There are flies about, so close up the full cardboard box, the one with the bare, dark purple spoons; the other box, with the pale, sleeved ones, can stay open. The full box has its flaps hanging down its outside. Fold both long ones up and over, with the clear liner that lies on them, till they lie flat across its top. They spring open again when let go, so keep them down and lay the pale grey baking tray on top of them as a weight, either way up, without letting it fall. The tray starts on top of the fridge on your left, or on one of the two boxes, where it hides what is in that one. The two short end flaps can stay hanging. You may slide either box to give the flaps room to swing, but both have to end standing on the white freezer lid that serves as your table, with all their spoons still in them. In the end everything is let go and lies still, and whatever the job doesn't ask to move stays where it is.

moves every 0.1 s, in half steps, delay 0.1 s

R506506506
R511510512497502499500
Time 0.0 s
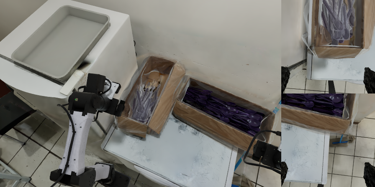C559 R601678283515589544593502464094 L457677342520590540591499459094

R527526526496504500492
R542538541493506500492
R554548550491508501490
R559552554490508499494
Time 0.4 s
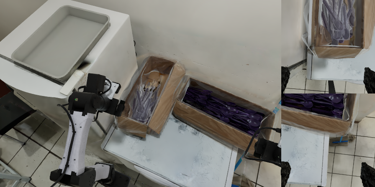C559 R604682287514590541593502464085 L457677342520590540591499459094

R560550553491510496491
R562548552492510493493
R562544552493512492490
R565542553495512491494
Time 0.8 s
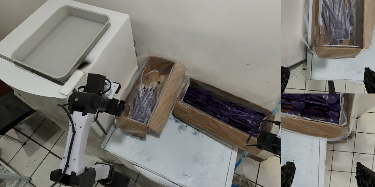C559 R612692296513593535592501461073 L457677342520590540591499459094

R566538554497512490491
R567534556497512490494
R568532558498512489490
R567534556498512489493
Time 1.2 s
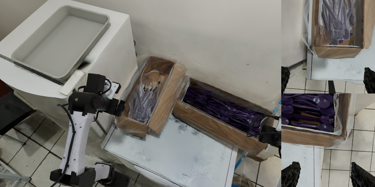C559 R620701303515594530591499458061 L457677342520590540591499459094

R566538554496512489491
R566538554496512489494
R568540553496514489492
R567542552497514490495
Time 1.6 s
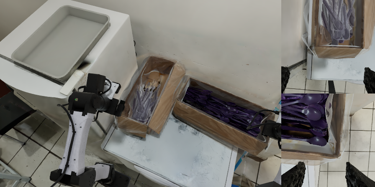C559 R629710312518595526589495455050 L457677342520590540591499459094

R563542549497512490500
R558536545497512490500
R548526535498510489500
R541520527498510489500
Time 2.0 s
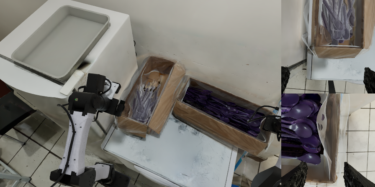C559 R636718319521595523587493452046 L457677342520590540591499459094

R538516522498508492500
R535516521498508492500
R532516519499508494500
R525516511497508495500
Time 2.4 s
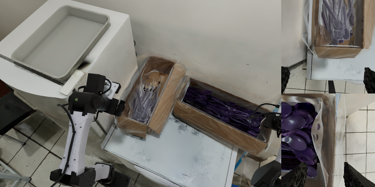C559 R640721323523595523586491450046 L457677342520590540591499459094

R524510509499506494500
R523508512499506494500
R523510512499506494500
R523512512497506495500
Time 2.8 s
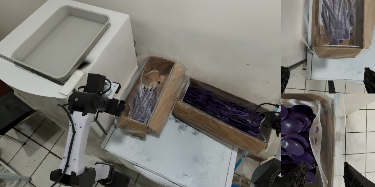C559 R642723325524594522586490449046 L457677342520590540591499459094

R520512507497506495500
R516508504497506495500
R513504502497506495500
R513502502497506495500
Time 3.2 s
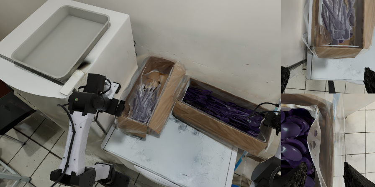C559 R643724326525594522585489449046 L457677342520590540591499459094

R514502501498506497500
R513502502498504497500
R509504499
R502504496
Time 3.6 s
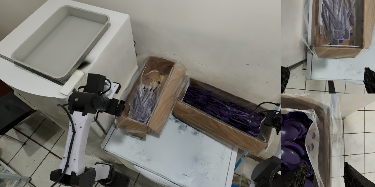C559 R645724326527594521585488448046 L457677342520590540591499459094

R502502496
hold
hold
hold
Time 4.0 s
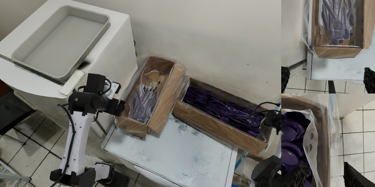C559 R645724326527594521584487447046 L457677342520590540591499459094

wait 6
R500510500
R505518501
R513538506500500500493
R520556511500500500493
R523564517502500499495
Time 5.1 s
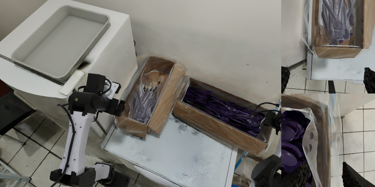C559 R645727326527594520584487447041 L457677342520590540591499459094

R525570516
R523558512
R522544510
R516528507503498498491
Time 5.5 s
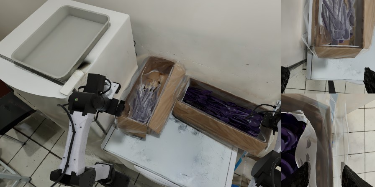C559 R648736328526595519584487447038 L457677342520590540591499459094

R511518503503498498491
R507514500502498499482
R504514500502498499482
R504512500500498500486
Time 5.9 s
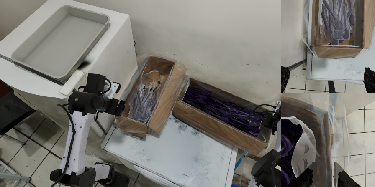C559 R649737329527594520584487447019 L457677342520590540591499459094

R504514500500498500495
R502512499
R502512499
R502510499
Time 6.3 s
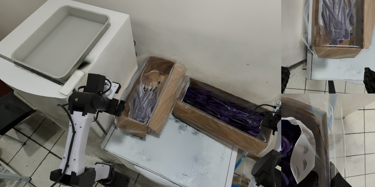C559 R649737329527594520584487447011 L457677342520590540591499459094

R502510499501498502495
R502510499500500500495
R502510499500500500495
R503510498
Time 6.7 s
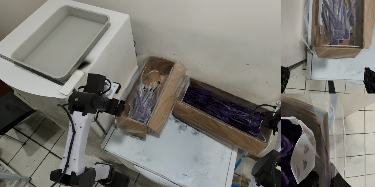C559 R649737329527594520585487448010 L457677342520590540591499459094

R503510498
R504510495
R506510490500504500491
R509512476500510500491
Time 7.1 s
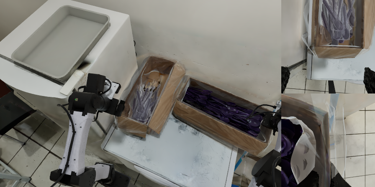C559 R649737329526594521585488449010 L457677342520590540591499459094

R515512462497514499491
R518512439496522500491
R520510415492530502491
R519512390488538503491
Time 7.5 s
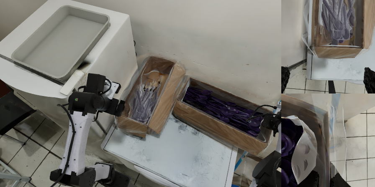C559 R649737329526593525585490448010 L457677342520590540591499459094

R520510371485546502491
R515510358481550504492
R509510347477550504492
R504508343474546503492
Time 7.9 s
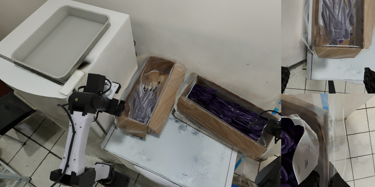C559 R649737320528593526578494438009 L457677342520590540591499459094

R497508338472544504492
R489506336471542505492
R482506337471540505492
R472504339470540508492
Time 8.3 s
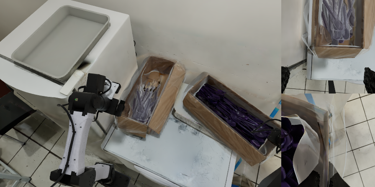C559 R649738307530593522567496426009 L457677342520590540591499459094

R463504344470538508492
R453502347471536510492
R445502349471536510492
R438500353470536513492
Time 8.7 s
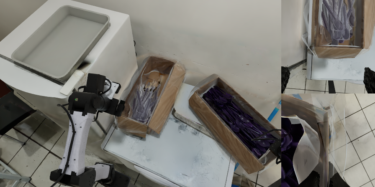C559 R645738293531594516555496416009 L457677342520590540591499459094

R432500357470536513492
R423500362471536514492
R414498363471536514492
R406498369472536516492
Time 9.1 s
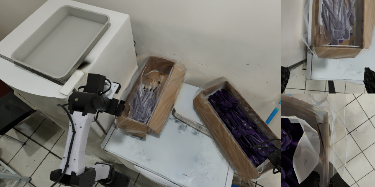C559 R639738281531595510542496410009 L457677342520590540591499459094

R400496375473538518492
R394496381473540518492
R389494388475540517492
R384494398475542517492
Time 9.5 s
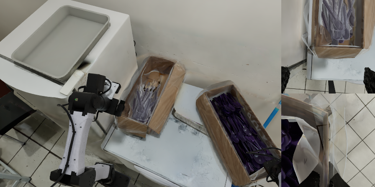C559 R629738271528596504529496404009 L457677342520590540591499459094

R381494405476542518492
R378494416476544518492
R375492420478546517492
R376492426478546517492
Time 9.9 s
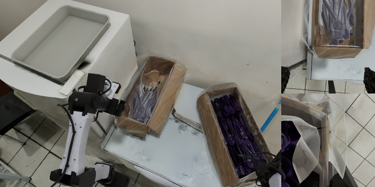C559 R616738266524597500515496401009 L457677342520590540591499459094

R384492431478546517492
R404492433477542516492
R416490438477538513492
R424490440479536512492
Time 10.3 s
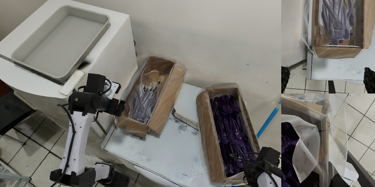C559 R603738266520598497504496400009 L457677342520590540591499459094

R431490440479534512492
R438490441479532512492
R444490440481532511492
R449490439481530511492
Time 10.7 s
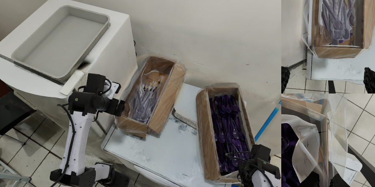C559 R597738267519598495498495400009 L457677342520590540591499459094

R450490441481530511492
R450490441481530511492
R450490441481530511492
R456490440481528511492
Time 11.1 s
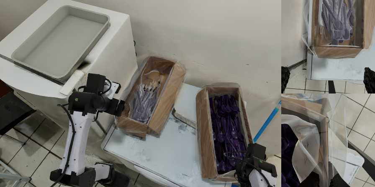C559 R594738268518598495495496400009 L457677342520590540591499459094

R462490439481526511492
R467490438481524511492
R467490438481524511492
R467490438481524511492
R467490438481524511492
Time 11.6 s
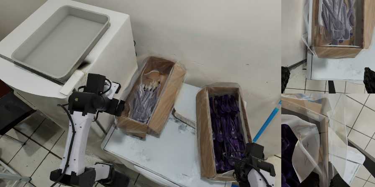C559 R593738268517598495493496400009 L457677342520590540591499459094

R470490439481524511492
R472490440480520509492
R479492443478516506492
R483494450480512505492
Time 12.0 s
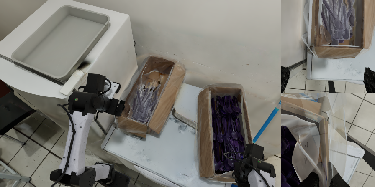C559 R591737267514599494487495401009 L457677342520590540591499459094

R487496457481506504492
R490496462483504503492
R493498467485500502492
R495498471485498502492
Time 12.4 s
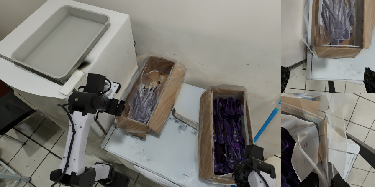C559 R590737264512599491483493402009 L457677342520590540591499459094

R496498477488498503491
R496500477488498503491
R496500477488498503491
R496500477488498503491
R496500477489498502491
R494500478489498502491
R494500478489498502491
R494500478489498502491
R495500480489498502491
R495500480490498503491
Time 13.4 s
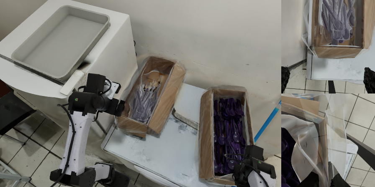C559 R590737263513599490483492402010 L457677342520590540591499459094

R495500480490498503491
R493500481490498503491
R494500482490498503491
R494500482490498503491
R494500482490498503491
R486500487490500503491
R480500493491502505491
R460500507492508507491
R442498520495514507491
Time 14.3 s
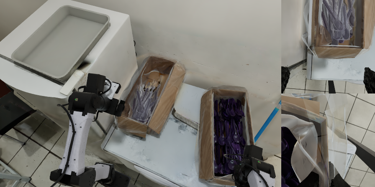C559 R589737263513598488483490402010 L457677342520590540591499459094

R427496533498520508491
R419494544502524511491
R416494555504526511491
R413496566508528514490
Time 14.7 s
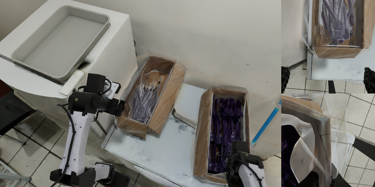C559 R581737265513597481478484404011 L457677342520590540591499459094

R413498573513530515490
R417498576517528518490
R425498571520524519490
R430498570520522519490
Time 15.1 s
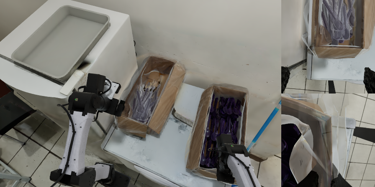C559 R572737270513596477470482407011 L457677342520590540591499459094

R432498567521520520490
R437498566521520520490
R439498563521518520490
R441496562521516520490
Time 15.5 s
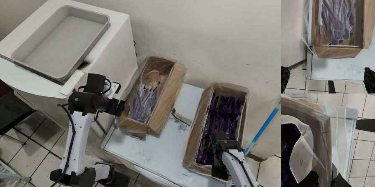C559 R568737273512596477465482408011 L457677342520590540591499459094

R444496560519514521490
R444496560520514523490
R443496558520514523490
R442498556520512523490
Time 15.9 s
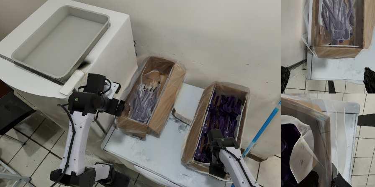C559 R566737275512597477462483409011 L457677342520590540591499459094

R446498554520510523490
R449496552520510523490
R451496551520508523490
R453496550520508523490
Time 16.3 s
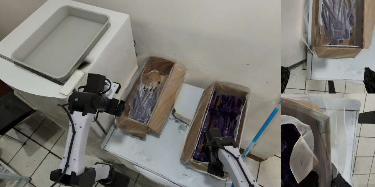C559 R565737276512597477461483410011 L457677342520590540591499459094

R453496550520508523490
R453496550520508523490
R455498547517508522490
R458500540517506522490
R462504531515504522490
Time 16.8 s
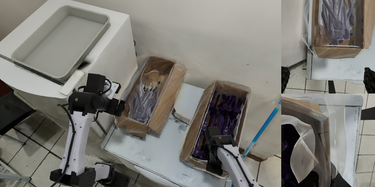C559 R564736278511597479458486410010 L457677342520590540591499459094

R466504524512502521491
R470504520508500518491
R474502515507498517491
R480500509505496513491
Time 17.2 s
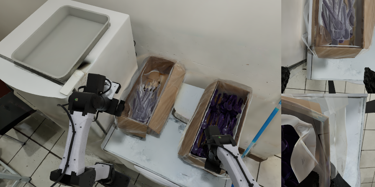C559 R562737281507598483456488411010 L457677342520590540591499459094

R484500505502494511491
R488500503501494509491
R491498501501494506491
R493498500500494504491
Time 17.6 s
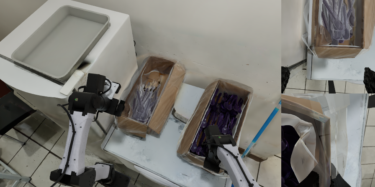C559 R560737282504599485455488411010 L457677342520590540591499459094

R495498499500494504491
R496498498499494503491
R496498498499494503491
R496498498499494503491
R496498498499494503491
R496498498499494503491
R498498497
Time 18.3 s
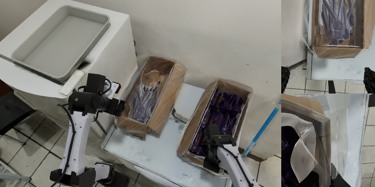C559 R560737282503599485456488411010 L457677342520590540591499459094

R498498497
hold
hold
hold
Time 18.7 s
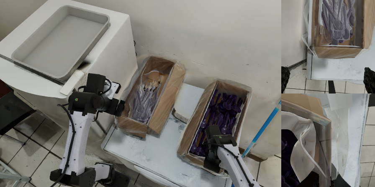C559 R560737282502599485457487411010 L457677342520590540591499459094

hold
R501500497500498500506 L507506496
L514510492502500499500
R501500497500498500514 L528524481506502499491
R503500498499500498511 L541530474512502497491
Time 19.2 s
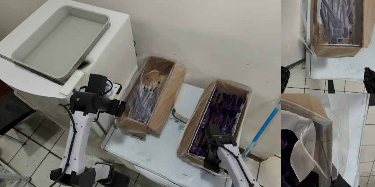C559 R559737282500599485459486410012 L459680341520590538591498458092

R512492500499506491518 L549530469519500496488
R522486501498510485511 L548530475522496494493
R523462508500512484508 L546532480524494493489
R522444510500510484500 L546534483524492493492
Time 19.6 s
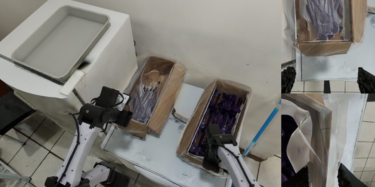C559 R557735283495599485463484409032 L468688333523589538588498452077

R524436505500506484500 L547534485527492491489
R527436494502502483500 L547532485528492488492
R536452475506490483506 L545532486527492487488
R545466465510480481506 L546528487529492486492
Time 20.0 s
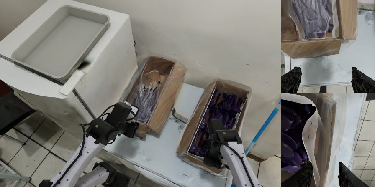C559 R557725285495599489465488407035 L476698325526586543586500448062

R551480461516470479507 L547530489529490486489
R557498455517466477500 L550530490528490484492
R564508459518464476506 L551528492527488482488
R566508471524464474500 L551526492528488481492
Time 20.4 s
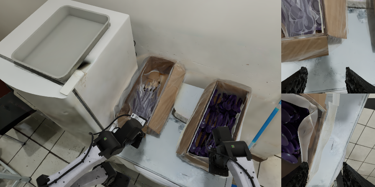C559 R558719277495600498484497401044 L484707318531582548583501445047

R564510484529464474507 L552524491527488480489
R563510489530464476505 L551524489527488480493
R561512490531464478507 L551522489526488478490
R559514494532464479505 L553526488526488478493
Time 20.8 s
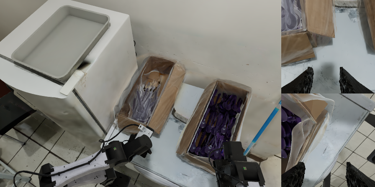C559 R563718270495599511506511401053 L491716311535577553581503442034

R550516494534462483507 L552530486526488478489
R545516497533460486505 L554532485525488479492
R540518498532458484507 L553530483525488476489
R539518500531458482505 L555526482524490474493
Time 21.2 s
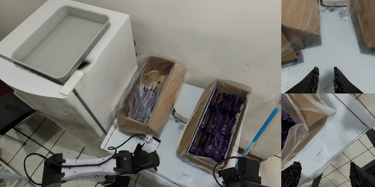C559 R569720263494597524527525407062 L499725304539571558580505440020

R537520500530458480507 L554526481526490473491
R538522499527458480500 L555526480525492472494
R537524500526458478506 L558526480526492469494
R536526498524458477500 L560524479525494467500
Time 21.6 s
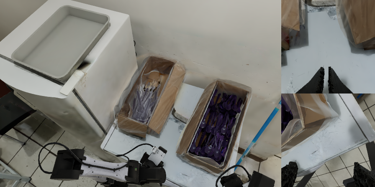C559 R571722259490593536547536419070 L506735297544564563578508438007

R534528499523458475506 L565520481525494467495
R533530497520458475500 L571518482524494465500
R532534495519460473506 L574518488521494465500
R533536493517460474500 L576518491521494465500
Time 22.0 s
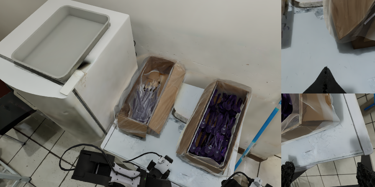C559 R574726256489589545565541436078 L514745292549555567576510436000

R533540493517460474507 L578514495518494464500
R531544494517460474505 L581512493519496466500
R533550497518460471507 L573502495518496467500
R535554501518460471505 L559496498515496470500
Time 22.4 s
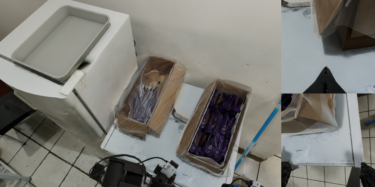C559 R577730254489585552580539454086 L523754290554547570577508436000

R542558506522462466506 L539484500512494477500
R550560511525464463500 L525476504511494482500
R554562517527466459500 L515476505509494488500
R558560524529468458500 L506482506509494492500
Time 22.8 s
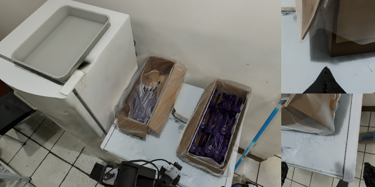C559 R581738255487579560591533476093 L528755289558540571577503436000

R550544519519480466500 L503488505509494495500
R550540522519486466500 L501490506509494495500
R548536523519490466500 L500492504507496496500
R542540522520492470500 L499494503
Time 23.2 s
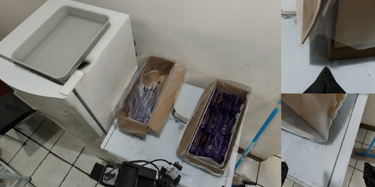C559 R585744259489573568598521494093 L529754289557537573578502438000

R534532515512496481500 L501496502
R531526514512498481500
R530524515511500482500
R522528515510500485500
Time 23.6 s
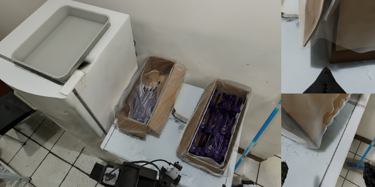C559 R588747262491567573599511502093 L529753289557535574579502438000

R521526513511500487500
R519524512509500488500
R517524513509500488500
R514522513509500488500
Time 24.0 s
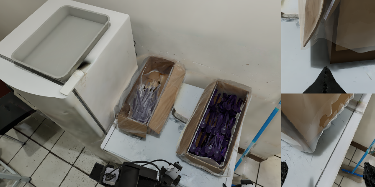C559 R590749264492563577600505506093 L529753289557535574579502438000

R514518508507504492500
R514516504502506496500
R513514502499506498500
R509516499498506501500
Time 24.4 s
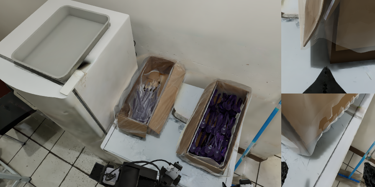C559 R590750265493560580600500508093 L529753289557535574579502438000

R506516499498508504500
R505516497498508504500
R505514497498508504500
R508508498497506502500
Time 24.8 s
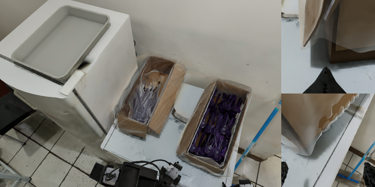C559 R590751266494560580600500508093 L529753289557535574579502438000

R508506498497506502500
R505504497
R502504496
R501506497
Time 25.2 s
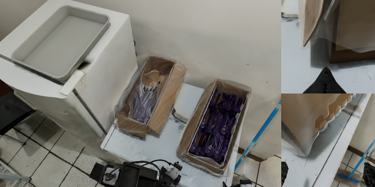C559 R591751266495560580600501506093 L529753289557535574579502438000

R500504496
R501504497
hold
hold
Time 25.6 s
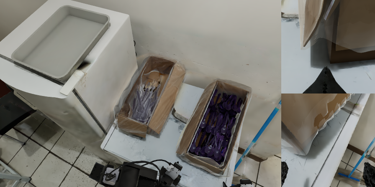C559 R591752265495561579600501505093 L529753289557535574579502438000

hold
hold
R503500505500500496500 L503500501497502499500
R510498510501502490500 L508500502495502496500
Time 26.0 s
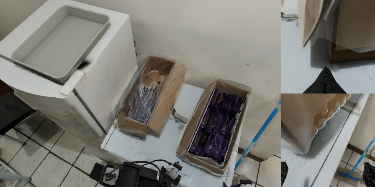C559 R591752265495561579600501505093 L529753289557535574579502438000

R513498518500504488500 L513504511497504495500
R520494527504508486500 L516506523497504495500
R526492533503510489500 L517506534
R532490535505514493500 L519502537501502497500
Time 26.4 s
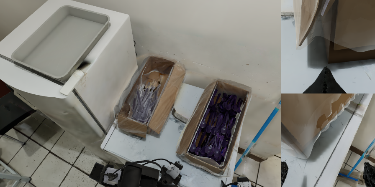C559 R590753268496562578600499506093 L530755291558536573578501437000

R536488535505516493500 L523498533
R534492536504516495500 L526498533
R528496532503516498500 L528496532501502497500
R525496532504514500500 L526498533
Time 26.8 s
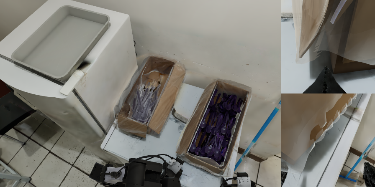C559 R591753273498562578600498503093 L532756297558536573578502437000

R521494525504514500500 L519498528502502499500
R518492520505510501500 L513498523503502501500
R518488511505510501500 L504490514
R518488503507508500500 L499482510500502500500
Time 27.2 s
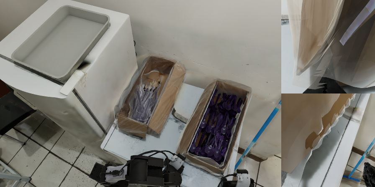C559 R592754275499562578600502499093 L534757301557537573578503437000

R524484498511510498500 L493472511
R529478495512510497500 L487460514
R532470491519510496500 L481450515
R528464493522508494500 L478446515
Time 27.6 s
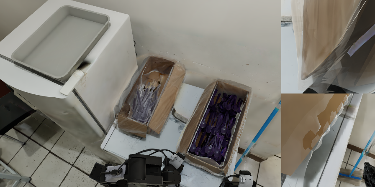C559 R594754274503561579600504493093 L534755302558537573577503437000

R527456491527508494500 L472450519501500502500
R529450490527506491500 L466452522
R530444492527508491500 L466450522501498506500
R526442492523508491500 L467448519501498506500
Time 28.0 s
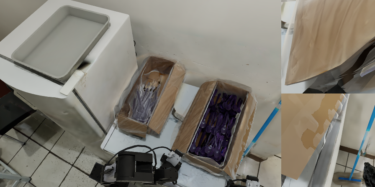C559 R599751270510555583598506484093 L530748304558537573577503437000

R525438495520506491500 L471444517
R526436497517508490500 L473446518501500502500
R523444500516504491500 L478454515502500499500
R524446505513504490500 L485462513501498497500
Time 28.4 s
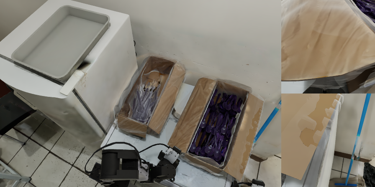C559 R602745268518549585597503478093 L528740305558537573577503437000

R522454506512500493500 L488474511
R521458509511500491500 L490482510
R521460509509498492500 L490484510
R521462509509498492500 L492484509
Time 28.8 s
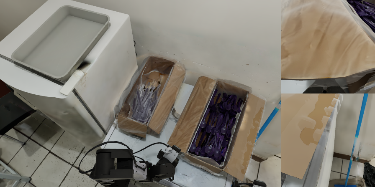C559 R602744268519548586597504476093 L527738306558537572577503436000

R521462509511498491500 L492482509
R521462509510498490500 L492482509
R518466508508498491500 L492484507
R515474505507500492500 L494492506
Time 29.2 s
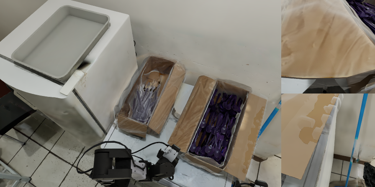C559 R603742268519546587597504477093 L527737306558537573577502437000

R509484504503500494500 L495496503
R505490501 L497500502
R505494501
R505496501
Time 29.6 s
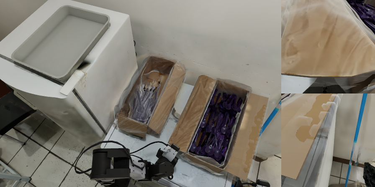C559 R604740269519544588597503477093 L526736307558536573578502437000

hold
hold
hold
hold
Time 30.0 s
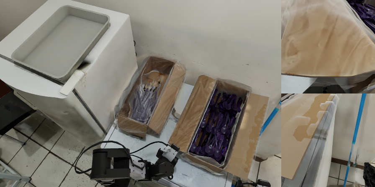C559 R605739269520543588597501477093 L526736307558536573578502437000

hold
R496500500500500504500 L500498500501502502500
R491496501501498506500 L499496498500504504500
R489480504502496508500 L503482498499506505500
R484468509505492509500 L509470495497510506500
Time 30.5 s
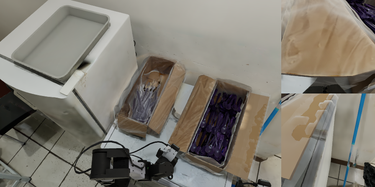C559 R605738269521543588597501477093 L526736307558536573577503437000

R481460511505490509500 L515460494497514506500
R476462511504488511500 L525456490497516506500
R467468514500488512495 L536456486494520506500
R460474518496490514495 L544456484494522506500
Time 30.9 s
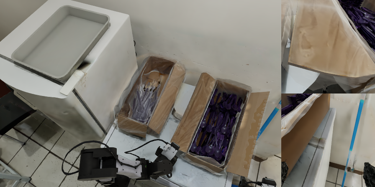C559 R607729271520540590598498479092 L526729307560537571575505434000

R448480523492490514487 L551456480491526505500
R450488522486494515490 L554456478490528506500
R455494519483500514485 L558460473488528507500
R461500516480506514489 L559462471485528506500
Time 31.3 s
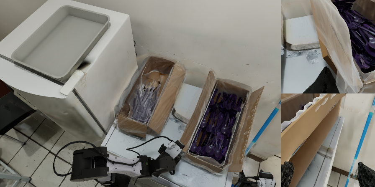C559 R601721277513539591599495488076 L531723306565540565569504428000

R460508514479512512481 L563474466480526505500
R457514513479516512486 L566486462474524503500
R454520513479518512479 L568496458466522501500
R456522512480520514485 L572510456461522500500
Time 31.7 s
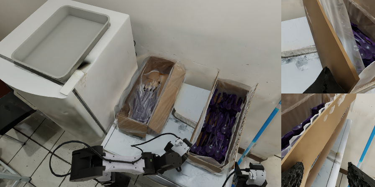C559 R592716282510542590599494492051 L538716304569544557563500423000

R457522513482520522481 L567528457454520501500
R460520514485522530488 L562540455450520501500
R461524513485524538486 L554548457448520502500
R462524515487524542491 L548554459447522505500
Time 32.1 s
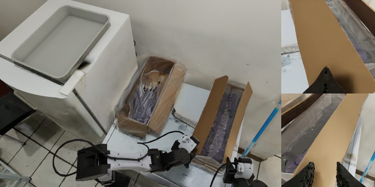C559 R580715287506545589600502492027 L547716302573550546559486421000

R470530515488526544492 L536558463457528509500
R476530518490528543500 L528562468463532512500
R486526520494528534508 L517558474473534513500
R491524521496526525510 L513554479481536515500
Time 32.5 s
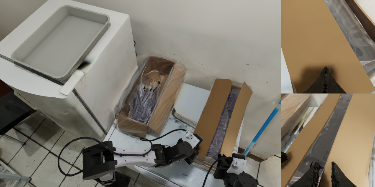C559 R571716290499548588596524488019 L551720302576557531553473419000

R495520524502518508523 L507546480490532515500
R497522523504510495518 L505542481494528513500
R496534521506502478521 L503538482495520512500
R494552517504496467513 L503538485494516513500
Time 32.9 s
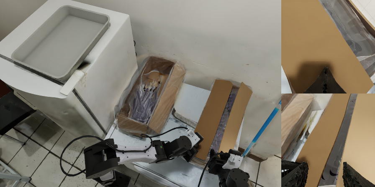C559 R567715295499545589594531486047 L551722303578558522545472415000

R495568507500492461510 L503538485494512513500
R504570500497490458500 L503538485493510511500
R511558496495494464500 L503538485493508511500
R514556492493496467500 L503538485493508511500
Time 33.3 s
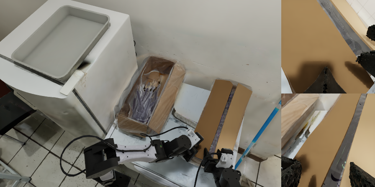C559 R564720298498542591598520493060 L551722303578558521543473414000

R515558489490498471500 L503538485493508511500
R513564486488498472500 L501532486493508511500
R512564484487498473500 L499522487493506508500
R512566481484498477500 L496512489494504506500
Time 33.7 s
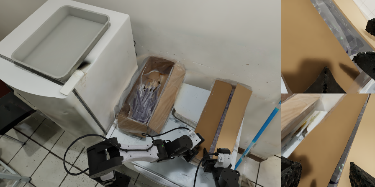C559 R564722298498540592599512497060 L552725302577561519542473414000

R513566479483500478500 L496512489496504505500
R514568476479502480500 L495512491498502504500
R514568476480502481500 L495512491499502505500
R514566476479504484500 L495512491
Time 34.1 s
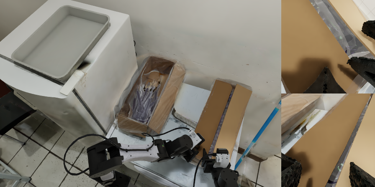C559 R564724299498540592600507499060 L552725302577561518542472413000

R514564476480504486500 L494512494
R514562476481504488500 L494512497
R514562476481504488500 L496510498
R514560476481504488500 L496508498
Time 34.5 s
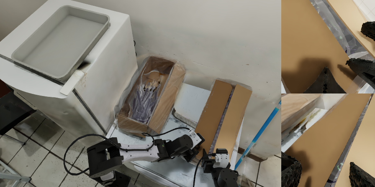C559 R564725298498541591600505500060 L552725302577561518542472413000

R512552481483504491500 L496508498
R509534488489504493500 L496508498
R506522490491502496500 L496508498
R505516493495502499500 L496508498
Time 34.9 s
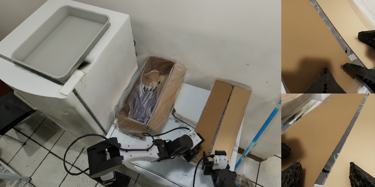C559 R565730297501545589600501499060 L552725302577561518542472413000

R503514494493502500500 L496508498
R503514494494502501500 L496508498
R503514494494502501500 L496508498
R503514494494502501500 L496508498
R500514493494502501500 L496508498
R500514493 L496508498
R501512495 L496508498
R502510496 L496508498
R501510495 L496508498
R501510495 L492500498
R501510495 L487492501
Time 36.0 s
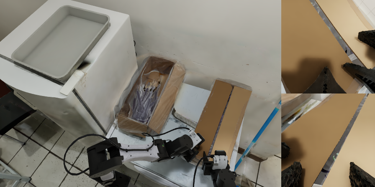C559 R565730296502545589600500498060 L552725302577561518542472413000

R501508495 L472472504
R501508495 L460450507498500501500
R501508495 L446430515497494499514
R500508496 L443412528499486494506
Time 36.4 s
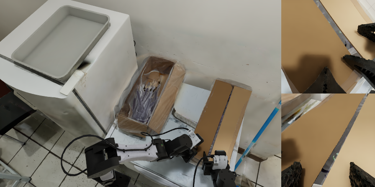C559 R565730296502545589600500498060 L549725300574566514542472413001

R500508496 L444398539501480486500
R500508496 L446388543502474480500
R501508495 L444388544502470476505
R500508496 L443394545502468476505
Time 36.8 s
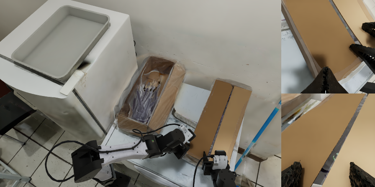C559 R565730296502545589600500498060 L539717304571568517547471417003

R501508495 L438400545502466476505
R500508496 L438400545502466476500
R501508495 L435400544504464475500
R500508496 L433400543504464475500
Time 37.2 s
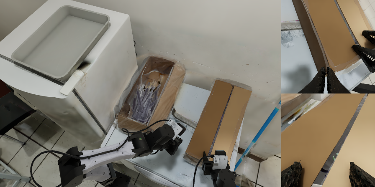C559 R565730296502545589600500498060 L529708307571566522555466424006

R501508495 L429402545507462475505
R500508496 L427404546507460475505
R501508495 L427404546508458474505
R500508496 L427400549510458473500
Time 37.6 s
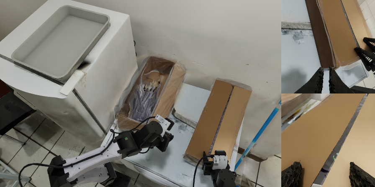C559 R565730296502545589600500498060 L518700310571565529563462432011

R500508496 L427396549510458473500
R500508496 L425390550511456471500
R501510495 L427382549513458470505
R501508495 L427378549514458469505
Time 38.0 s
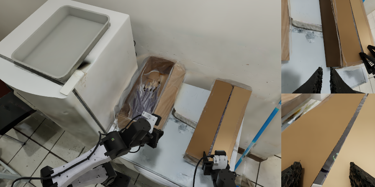C559 R565730296502545589600500498060 L507694314567564537571458444014

R501508495 L426378547517458469505
R500508496 L425382543515458470500
R500508496 L424384541515460470500
R500508496 L422384540516460472500
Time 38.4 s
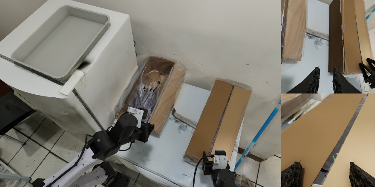C559 R565730296502545589600500498060 L496685319563561547577454457019

R500508496 L421384536518462471500
R500508496 L422384529518464471500
R500508496 L424384525518466471506
R501508495 L424384521519466473506
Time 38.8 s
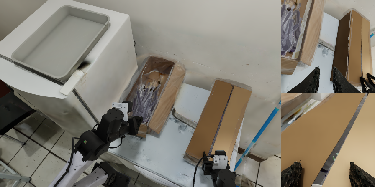C559 R565730296502545589600500498060 L484676325556559559582450472021

R500508496 L427386517520468475505
R500508496 L426388512520468475500
R500508496 L425388511523468475500
R501508495 L427390510522468478500
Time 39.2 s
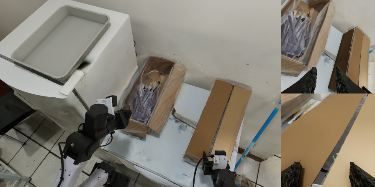C559 R565730296502545589600500498060 L472666329549556567582444486026

R501508495 L429392509523468480505
R501508495 L430390506523470480505
R500508496 L431396508524470482505
R500508496 L433400508523470484500
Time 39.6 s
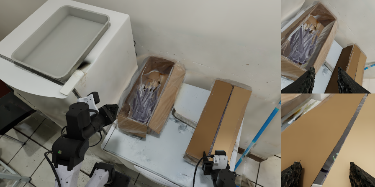C559 R565730296502545589600500498060 L459656330540551576579438500031

R500510496 L436402505523472487500
R500508496 L435400503525470488500
R500508496 L433402504526470489500
R500508496 L433406504526470492500
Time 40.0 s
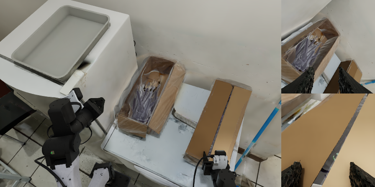C559 R565730296502545589600500498060 L447647333529548583572432515033

R501508495 L432406507524472493506
R501508495 L432410509525472495506
R501508495 L432416509523472496505
R500508496 L433420508523472496500
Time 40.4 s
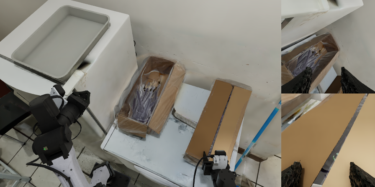C559 R565730296502545589600500498060 L434640336517546587564427526039

R500508496 L430422510522470499500
R500508496 L428426511522470499500
R500508496 L426432515520470498500
R500508496 L424434516520470498500
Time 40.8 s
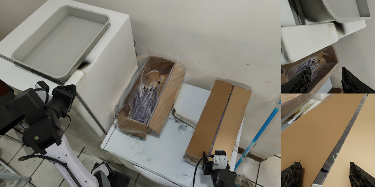C559 R565730296502545589600500498060 L421636340507546588553423536040

R500508496 L425436518519470501500
R500508496 L424440521517470502500
R500508496 L422446524517470502500
R501508495 L416450527515468503500
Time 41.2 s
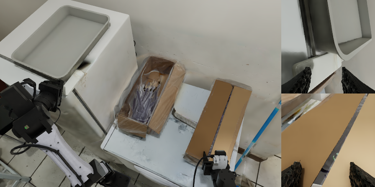C559 R565730296502545589600500498060 L409635345500547588542420542040

R501508495 L416454527514468504500
R500508496 L421450527516468507500
R500508496 L430452519515470510500
R500508496 L436452514516470512500
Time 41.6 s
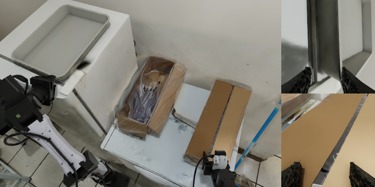C559 R565730296502545589600500498060 L399636351497549587532418547041

R501508495 L435454512515472514500
R500508496 L438456513513472515500
R501508495 L440458512514474517500
R500508496 L445458509514474517500
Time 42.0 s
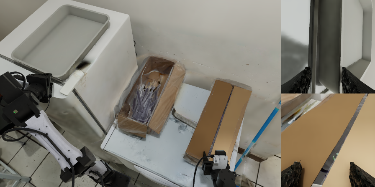C559 R565730296502545589600500498060 L395636354494550587526417549041

R500508496 L449460504513476518500
R500508496 L448460507513478518500
R501508495 L447462508513478518500
R501508495 L445464509512478516500
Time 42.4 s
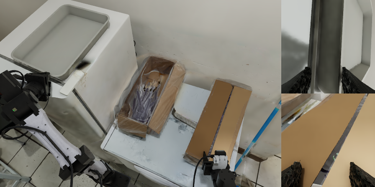C559 R565730296502545589600500498060 L393636355492549587524417550041

R500508496 L450464506512478516500
R500508496 L454462501512478516500
R500508496 L460460495511480519500
R500508496 L462460494511480519500
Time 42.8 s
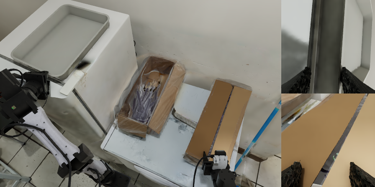C559 R565730296502545589600500498060 L391637357491549586523416550041

R500508496 L462460494511480519500
R501508495 L464460493511482519500
R501508495 L466460494511484519500
R500508496 L474462494512486516500
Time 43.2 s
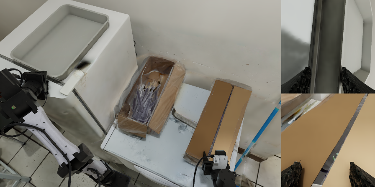C559 R565730296502545589600500498060 L389636357487550586522417551041

R500508496 L482464497511490515500
R500508496 L496468500511498512500
R500508496 L504472500509502508500
R500508496 L509478499507504505500
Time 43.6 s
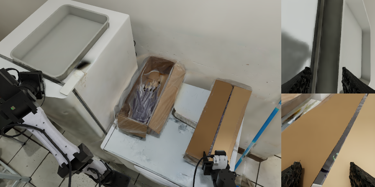C559 R565730296502545589600500498060 L385634356479547586523417551041

R500508496 L512484497505504504500
R500508496 L514486496504504502500
R500508496 L511490496
R501508495 L509496499
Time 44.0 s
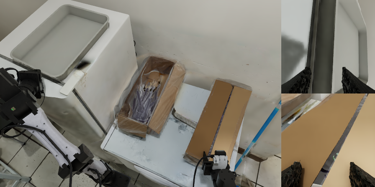C559 R565730296502545589600500498060 L385632356478545587525417549041

R501508495 L505502501
R501508495 L502504503
R500508496 L502504503
R500508496 L502504503
R500508496 L502504503
R500508496 L502504503
R500508496 L502504503
R500508496 L501504502
R500508496
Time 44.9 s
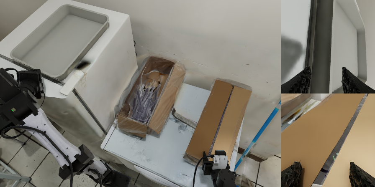C559 R565730296502545589600500498060 L386631356478544587525416549041

R500508496 L501504502
R500508496 L501504502
R500508496 L499504503
R500508496 L497506506
R501508495 L493506511
R501508495 L484510525499502498500
R500508496 L476514539499504498500
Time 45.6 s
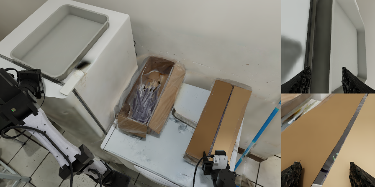C559 R565730296502545589600500498060 L386631356479544587526416548041

R500508496 L473522550
R500508496 L475524553499506498500
R501508495 L482518549
R500508496 L487512545
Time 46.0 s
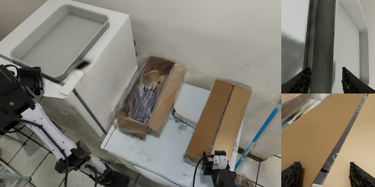C559 R565730296502545589600500498060 L382635362481546587525417549041

R500508496 L490508538
R500508496 L490510536
R501508495 L488512528501498502495
R501508495 L486518524500496500495
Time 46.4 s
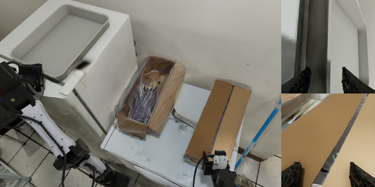C559 R565730296502545589600500498060 L382634366483544588528416547040

R500508496 L484522521496496498490
R500508496 L485520518496496498490
R500508496 L487514514498496497490
R501508495 L488510511499496498490
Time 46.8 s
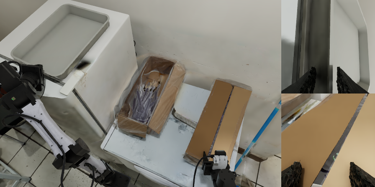C559 R565730296502545589600500498060 L382636367483544588528416547027

R500508496 L490508510499496498492
R500508496 L492508509
R500508496 L493508508
R501508495 L493506508
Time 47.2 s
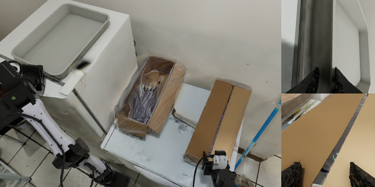C559 R565730296502545589600500498060 L382636368483544588528416547021

R501508495 L494506506
R500508496 L495506503499498498495
R500508496 L496506500499498498505
R500508496 L497506499
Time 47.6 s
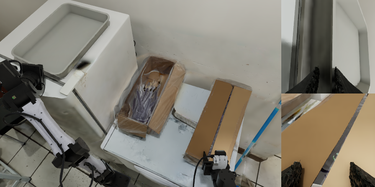C559 R565730296502545589600500498060 L381636369483543588528416547021

R501508495 L497506499
R500508496 L497506499
R501508495 L497506499
R500508496 L499506498
R500508496 L499506498
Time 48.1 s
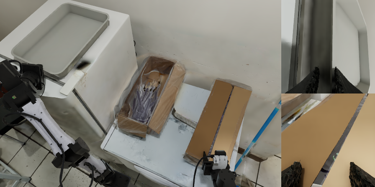C559 R565730296502545589600500498060 L381636369482543588528416547021

R500508496 L499506498
R501508495 L501506497
R501508495 L501504497
R500508496 L500502496500500500500
R500508496 L499494494504500500500
R500508496 L499486494510500501500
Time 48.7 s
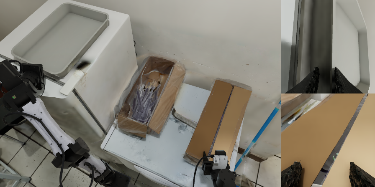C559 R565730296502545589600500498060 L381636369482543589528416546021

R500508496 L502478492514500501500
R500508496 L501470490518502503500
R500508496 L501468490516502504500
R501508495 L501466490515502505500
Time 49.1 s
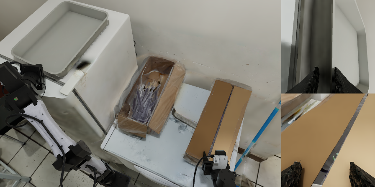C559 R565730296502545589600500498060 L380636369481539590526414543021

R501508495 L501466490513502506500
R501508495 L503466489513502506500
R500508496 L505466488510504506500
R500508496 L505466488510504506500
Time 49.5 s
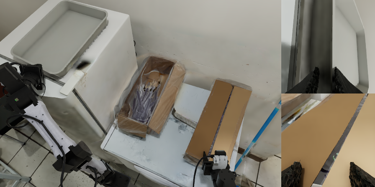C559 R565730296502545589600500498060 L380636369481538591526413542021

R500508496 L505466488510504506500
R500508496 L507466489510504506500
R500508496 L511468491508504507500
R500508496 L513468495508504507500
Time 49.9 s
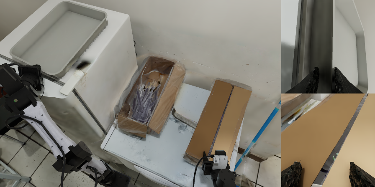C559 R565730296502545589600500498060 L379636368480538591526413542021

R500508496 L513468495508504507500
R500508496 L513468495508504507500
R500508496 L513470495508504507500
R500508496 L513470495508504507500
R500508496 L513470495507504505500
R500508496 L511470496507502505500
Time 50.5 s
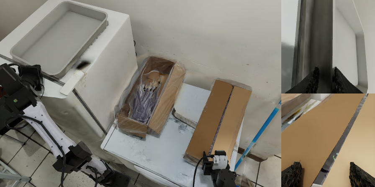C559 R565730296502545589600500498060 L379636368481537591526413542021

R498508497 L509472495507502505500
R498508497 L505476497507500505500
R500508496 L504482500506500503500
R500508496 L499488503
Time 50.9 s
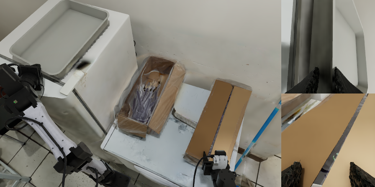C559 R565730296502545589600500498060 L380633367481536592528412540021

R500508496 L495494507
R500508496 L493496508
R501508495 L493496508
R500508496 L493498508
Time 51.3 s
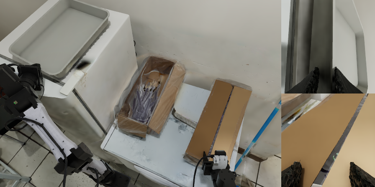C559 R565730296502545589600500498060 L381632367481535592528412539021

R500508496 L494500506
R500508496 L494502506
R500508496 L496506505
R500510496 L496508505
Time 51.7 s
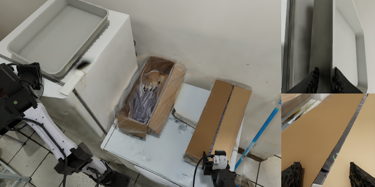C559 R565730296502545589600500498060 L381631367481533593529412537021

R500508496 L495508503
R500508496 L495508503
R500508496 L502508499496500498500
R500508496 L507508496494500497500
R500508496 L519494489494500497500
R500508496 L530482485494500494500
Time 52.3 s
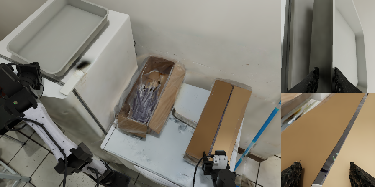C559 R565730296502545589600500498060 L381630367481532593529412536021

R500508496 L547478482496504493500
R500508496 L562482483498508492500
R500508496 L569490483496512489500
R500508496 L579490477497514488500
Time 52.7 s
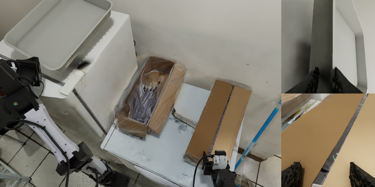C559 R565730296502545589600500498060 L387622366483527595532411531021

R500508496 L592480468501516490500
R500508496 L598474462504518491500
R501508495 L604474456505520493500
R501508495 L603480459503520494500
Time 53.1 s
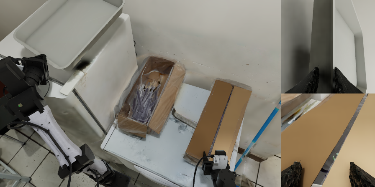C559 R565730296502545589600500498060 L398617364491524597532409526021

R501508495 L600496465499520494500
R500508496 L592510472496520493500
R500508496 L587526478492518493500
R500508496 L580530482490516494500
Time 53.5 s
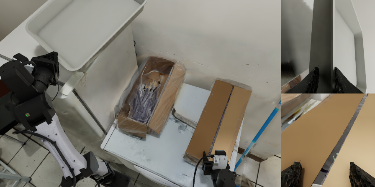C559 R565730296502545589600500498060 L415611359503518598536408515021

R500508496 L578532483489514497500
R500508496 L574532480490512499500
R498508497 L569538479489508502500
R498508497 L564542479490508503500
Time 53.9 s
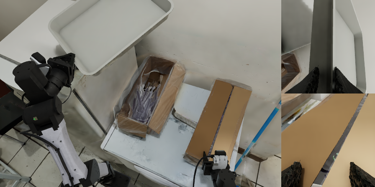C559 R565730296502545589600500498060 L431612357518518597537408511021

R500508496 L561546481492508507500
R500508496 L558546485493506508500
R500508496 L556544489494506510500
R500508496 L554540490498506513500
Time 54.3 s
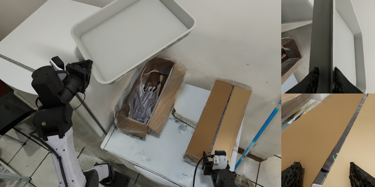C559 R565730296502545589600500498060 L445618354530523593539409511021

R500508496 L551542492501508513500
R500508496 L551544489503508512500
R500508496 L550544490505508513500
R501508495 L550542490506508515500
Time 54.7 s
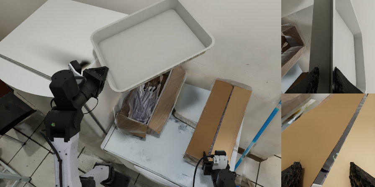C559 R565730296502545589600500498060 L458626352539528588543410510021

R500508496 L548540491508508514500
R500508496 L546540492510508513500
R500508496 L546544492509508511500
R500508496 L544544493510508510500
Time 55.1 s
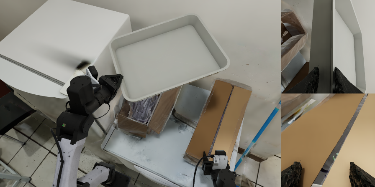C559 R565730296502545589600500498060 L470635349548532582547412506021

R500508496 L545544495512508509500
R500508496 L544544496512508509500
R501508495 L544542496513508506500
R501508495 L544540496514508504500
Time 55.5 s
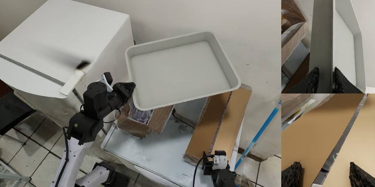C559 R565730296502545589600500498060 L480646346556535575551414503021

R501508495 L543542498513508502500
R500508496 L543540498513506502500
R500508496 L544540500513506499500
R500510496 L544540500512504497500
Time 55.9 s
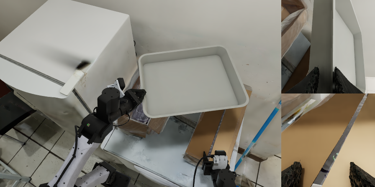C559 R565730296502545589600500498060 L490657344562538569553415499021

R500508496 L543540503511504496500
R498508497 L544538505510502494500
R500508496 L546538508509500492500
R500508496 L550542511509498492500
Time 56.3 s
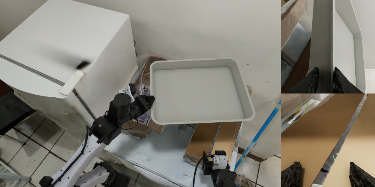C559 R565730296502545589600500498060 L499667342567538564553415495021

R500508496 L553550516505498493500
R498508497 L555556519503496494500
R500508496 L553558520504494495500
R500508496 L553556520504492495500
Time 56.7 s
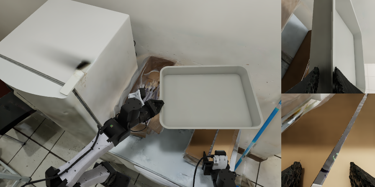C559 R565730296502545589600500498060 L509676341571537560551414493021

R500508496 L554552517504490495500
R500508496 L556548516506490494500
R500508496 L556548514506488494500
R500508496 L555548512506488494500
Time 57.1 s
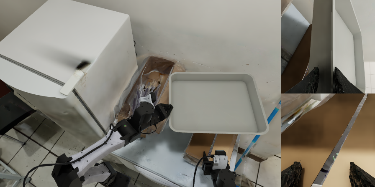C559 R565730296502545589600500498060 L519687341572539557551414494021

R500508496 L554548510506486494500
R500508496 L553548509506486494500
R500508496 L550548503508484493500
R500508496 L549548502509484495500
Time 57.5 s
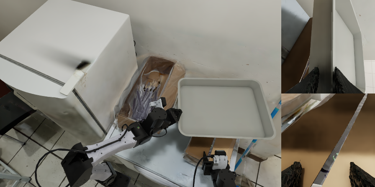C559 R565730296502545589600500498060 L530696339573540556551414495021

R501508495 L545548497509484495500
R501508495 L540548498508486493500
R500508496 L524548502508486493500
R500508496 L509548508508486493500
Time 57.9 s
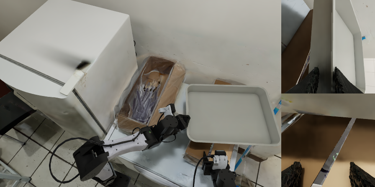C559 R565730296502545589600500498060 L540706335573541555551414495021

R500508496 L497530515508486493500
R500508496 L492526518509486495500
R500508496 L489522518509486495500
R501508495 L488526516509486495500
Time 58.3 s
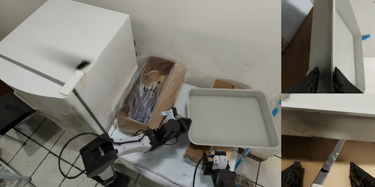C559 R565730296502545589600500498060 L542713334573540555551414495021

R501508495 L486522515508486498500
R500508496 L485522513507486500500
R500508496 L485520513505488501500
R500508496 L486522512505488501500
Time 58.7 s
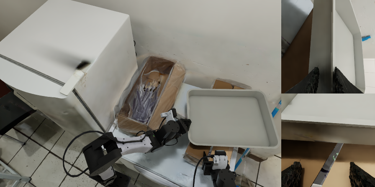C559 R565730296502545589600500498060 L542716335573539556550414495021

R500508496 L484528512505488501500
R498508497 L483526510504488502500
R498508497 L480528509503488505500
R498508497 L480532509502488508500
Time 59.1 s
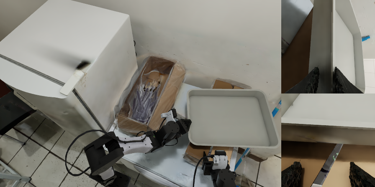C559 R565730296502545589600500498060 L542717335574538556549413495021

R500508496 L478532510502488508500
R500508496 L478532510502488508500
R500508496 L477530509502488508500
R500508496 L477530509502488508500
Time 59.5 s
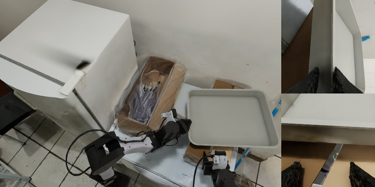C559 R566730296502545589600500498060 L542717335574538556549413495021

R500508496 L477530509502488508500
R500508496 L477530509502488508500
R500508496 L480528509503490510500
R500508496 L483524510502490508500
R498508497 L484520509501492509500
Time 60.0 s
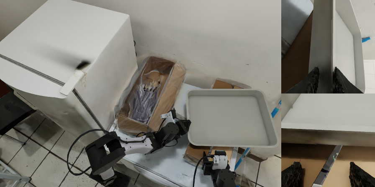C559 R566730296502545589600500498060 L541718335573537558549413495021

R498508497 L486518508501494509500
R500508496 L489518504500496507500
R500508496 L491518501498498508500
R500508496 L492518498498500508500
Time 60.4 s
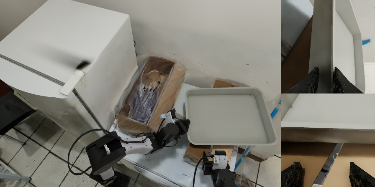C559 R566730296502545589600500498060 L541718336571537560549413495021

R500508496 L495516499498500508500
R500508496 L495516499498500508500
R498508497 L494516497498500508500
R498508497 L495516499498500508500
R500508496 L495516499498500508500
R500508496 L495514499499502505500
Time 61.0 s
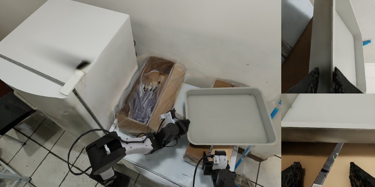C559 R566730296502545589600500498060 L540719336571537560549413496021

R500508496 L496514498499502505500
R500508496 L498512497499502505504
R500508496 L498512497
R500508496 L498510497
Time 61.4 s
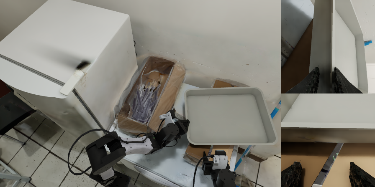C559 R566730296502545589600500498060 L540719336570538561550414496020

R500508496 L498508497
R500508496 L498508497
R498508497 L498508497
R498508497 L498508497
R500508496 L498508497
R500508496 L498506497499502503514
R500508496 L498504497
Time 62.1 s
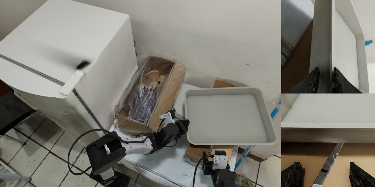C559 R566730296502545589600500498060 L540719336570538561550414496022

R498508497 L497502495499502503516
R500508496 L494498494499502503507
R497500495 L481488483498502501509
R499494494 L470478471500502500506
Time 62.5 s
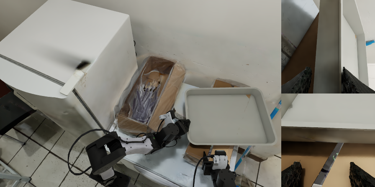C559 R566730296502545589600500498060 L540720335569540560552415497041

R498476492 L456458460
R495460491 L452442456
R491446489 L452430465
R485430490 L455428478
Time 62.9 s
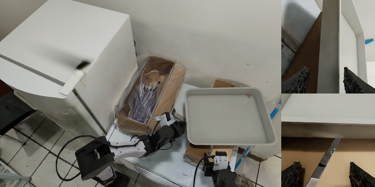C559 R566730294504550586600499496060 L533716331569540560552415496045

R483416494508496502500 L454434496
R479400500515496503500 L453444506
R483394510523496503500 L464458509
R485390518528496505500 L479464503
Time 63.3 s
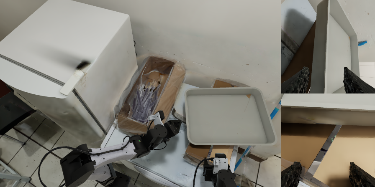C559 R565729288505559580600497497060 L525707331568539562552415497045

R489400525529498506500 L497468495501508497500
R486404529532496507500 L503466494501508495500
R485404534535496508500 L507462496502506492500
R484402537536496507500 L508458498504506491500
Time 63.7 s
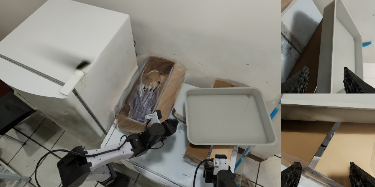C559 R565728286506562578600496496060 L523708331567543561555417499045

R485400538538496506500 L508456498504506491500
R485398538538494506500 L511456498505506488500
R488406535536496507500 L509458499506504490500
R489426529531496505500 L507472500503504494500
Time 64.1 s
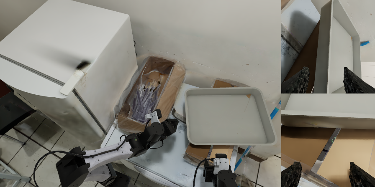C559 R565723288505558581600497496060 L523705331568542560553416498045

R491452524522496506500 L504486500
R491470517514496504500 L503494501
R494478513511496503500
R495484507508498502500
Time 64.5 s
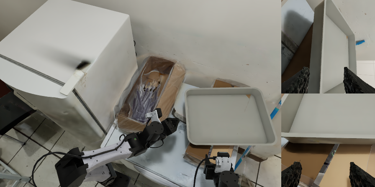C559 R564717290504551586600498496060 L524703331570540559552414496045

R496492505
hold
hold
hold
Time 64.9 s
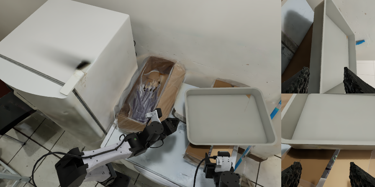C559 R564715292503548588600499497060 L524703331570540559552414496045

R499504498
R499504498
R499504498
R499504498
R501504497
R502504499
R502504499
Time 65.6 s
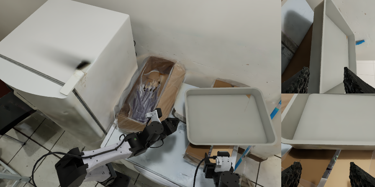C559 R563715292503548588600500497060 L524703331570540559552414496045

R502504499
hold
hold
hold
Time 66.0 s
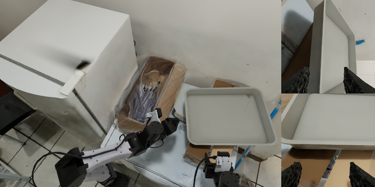C559 R563715292503548588600500497060 L524703331570540559552414496045

hold
hold
hold
hold
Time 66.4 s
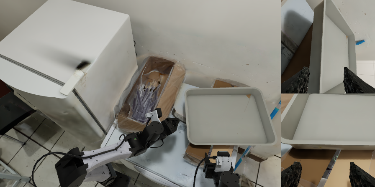C559 R563715292503548588600500497060 L524703331570540559552414496045

hold
hold
hold
hold
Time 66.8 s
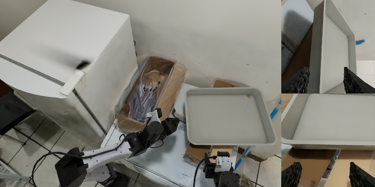C559 R563715292503548588600500497060 L524703331570540559552414496045

done
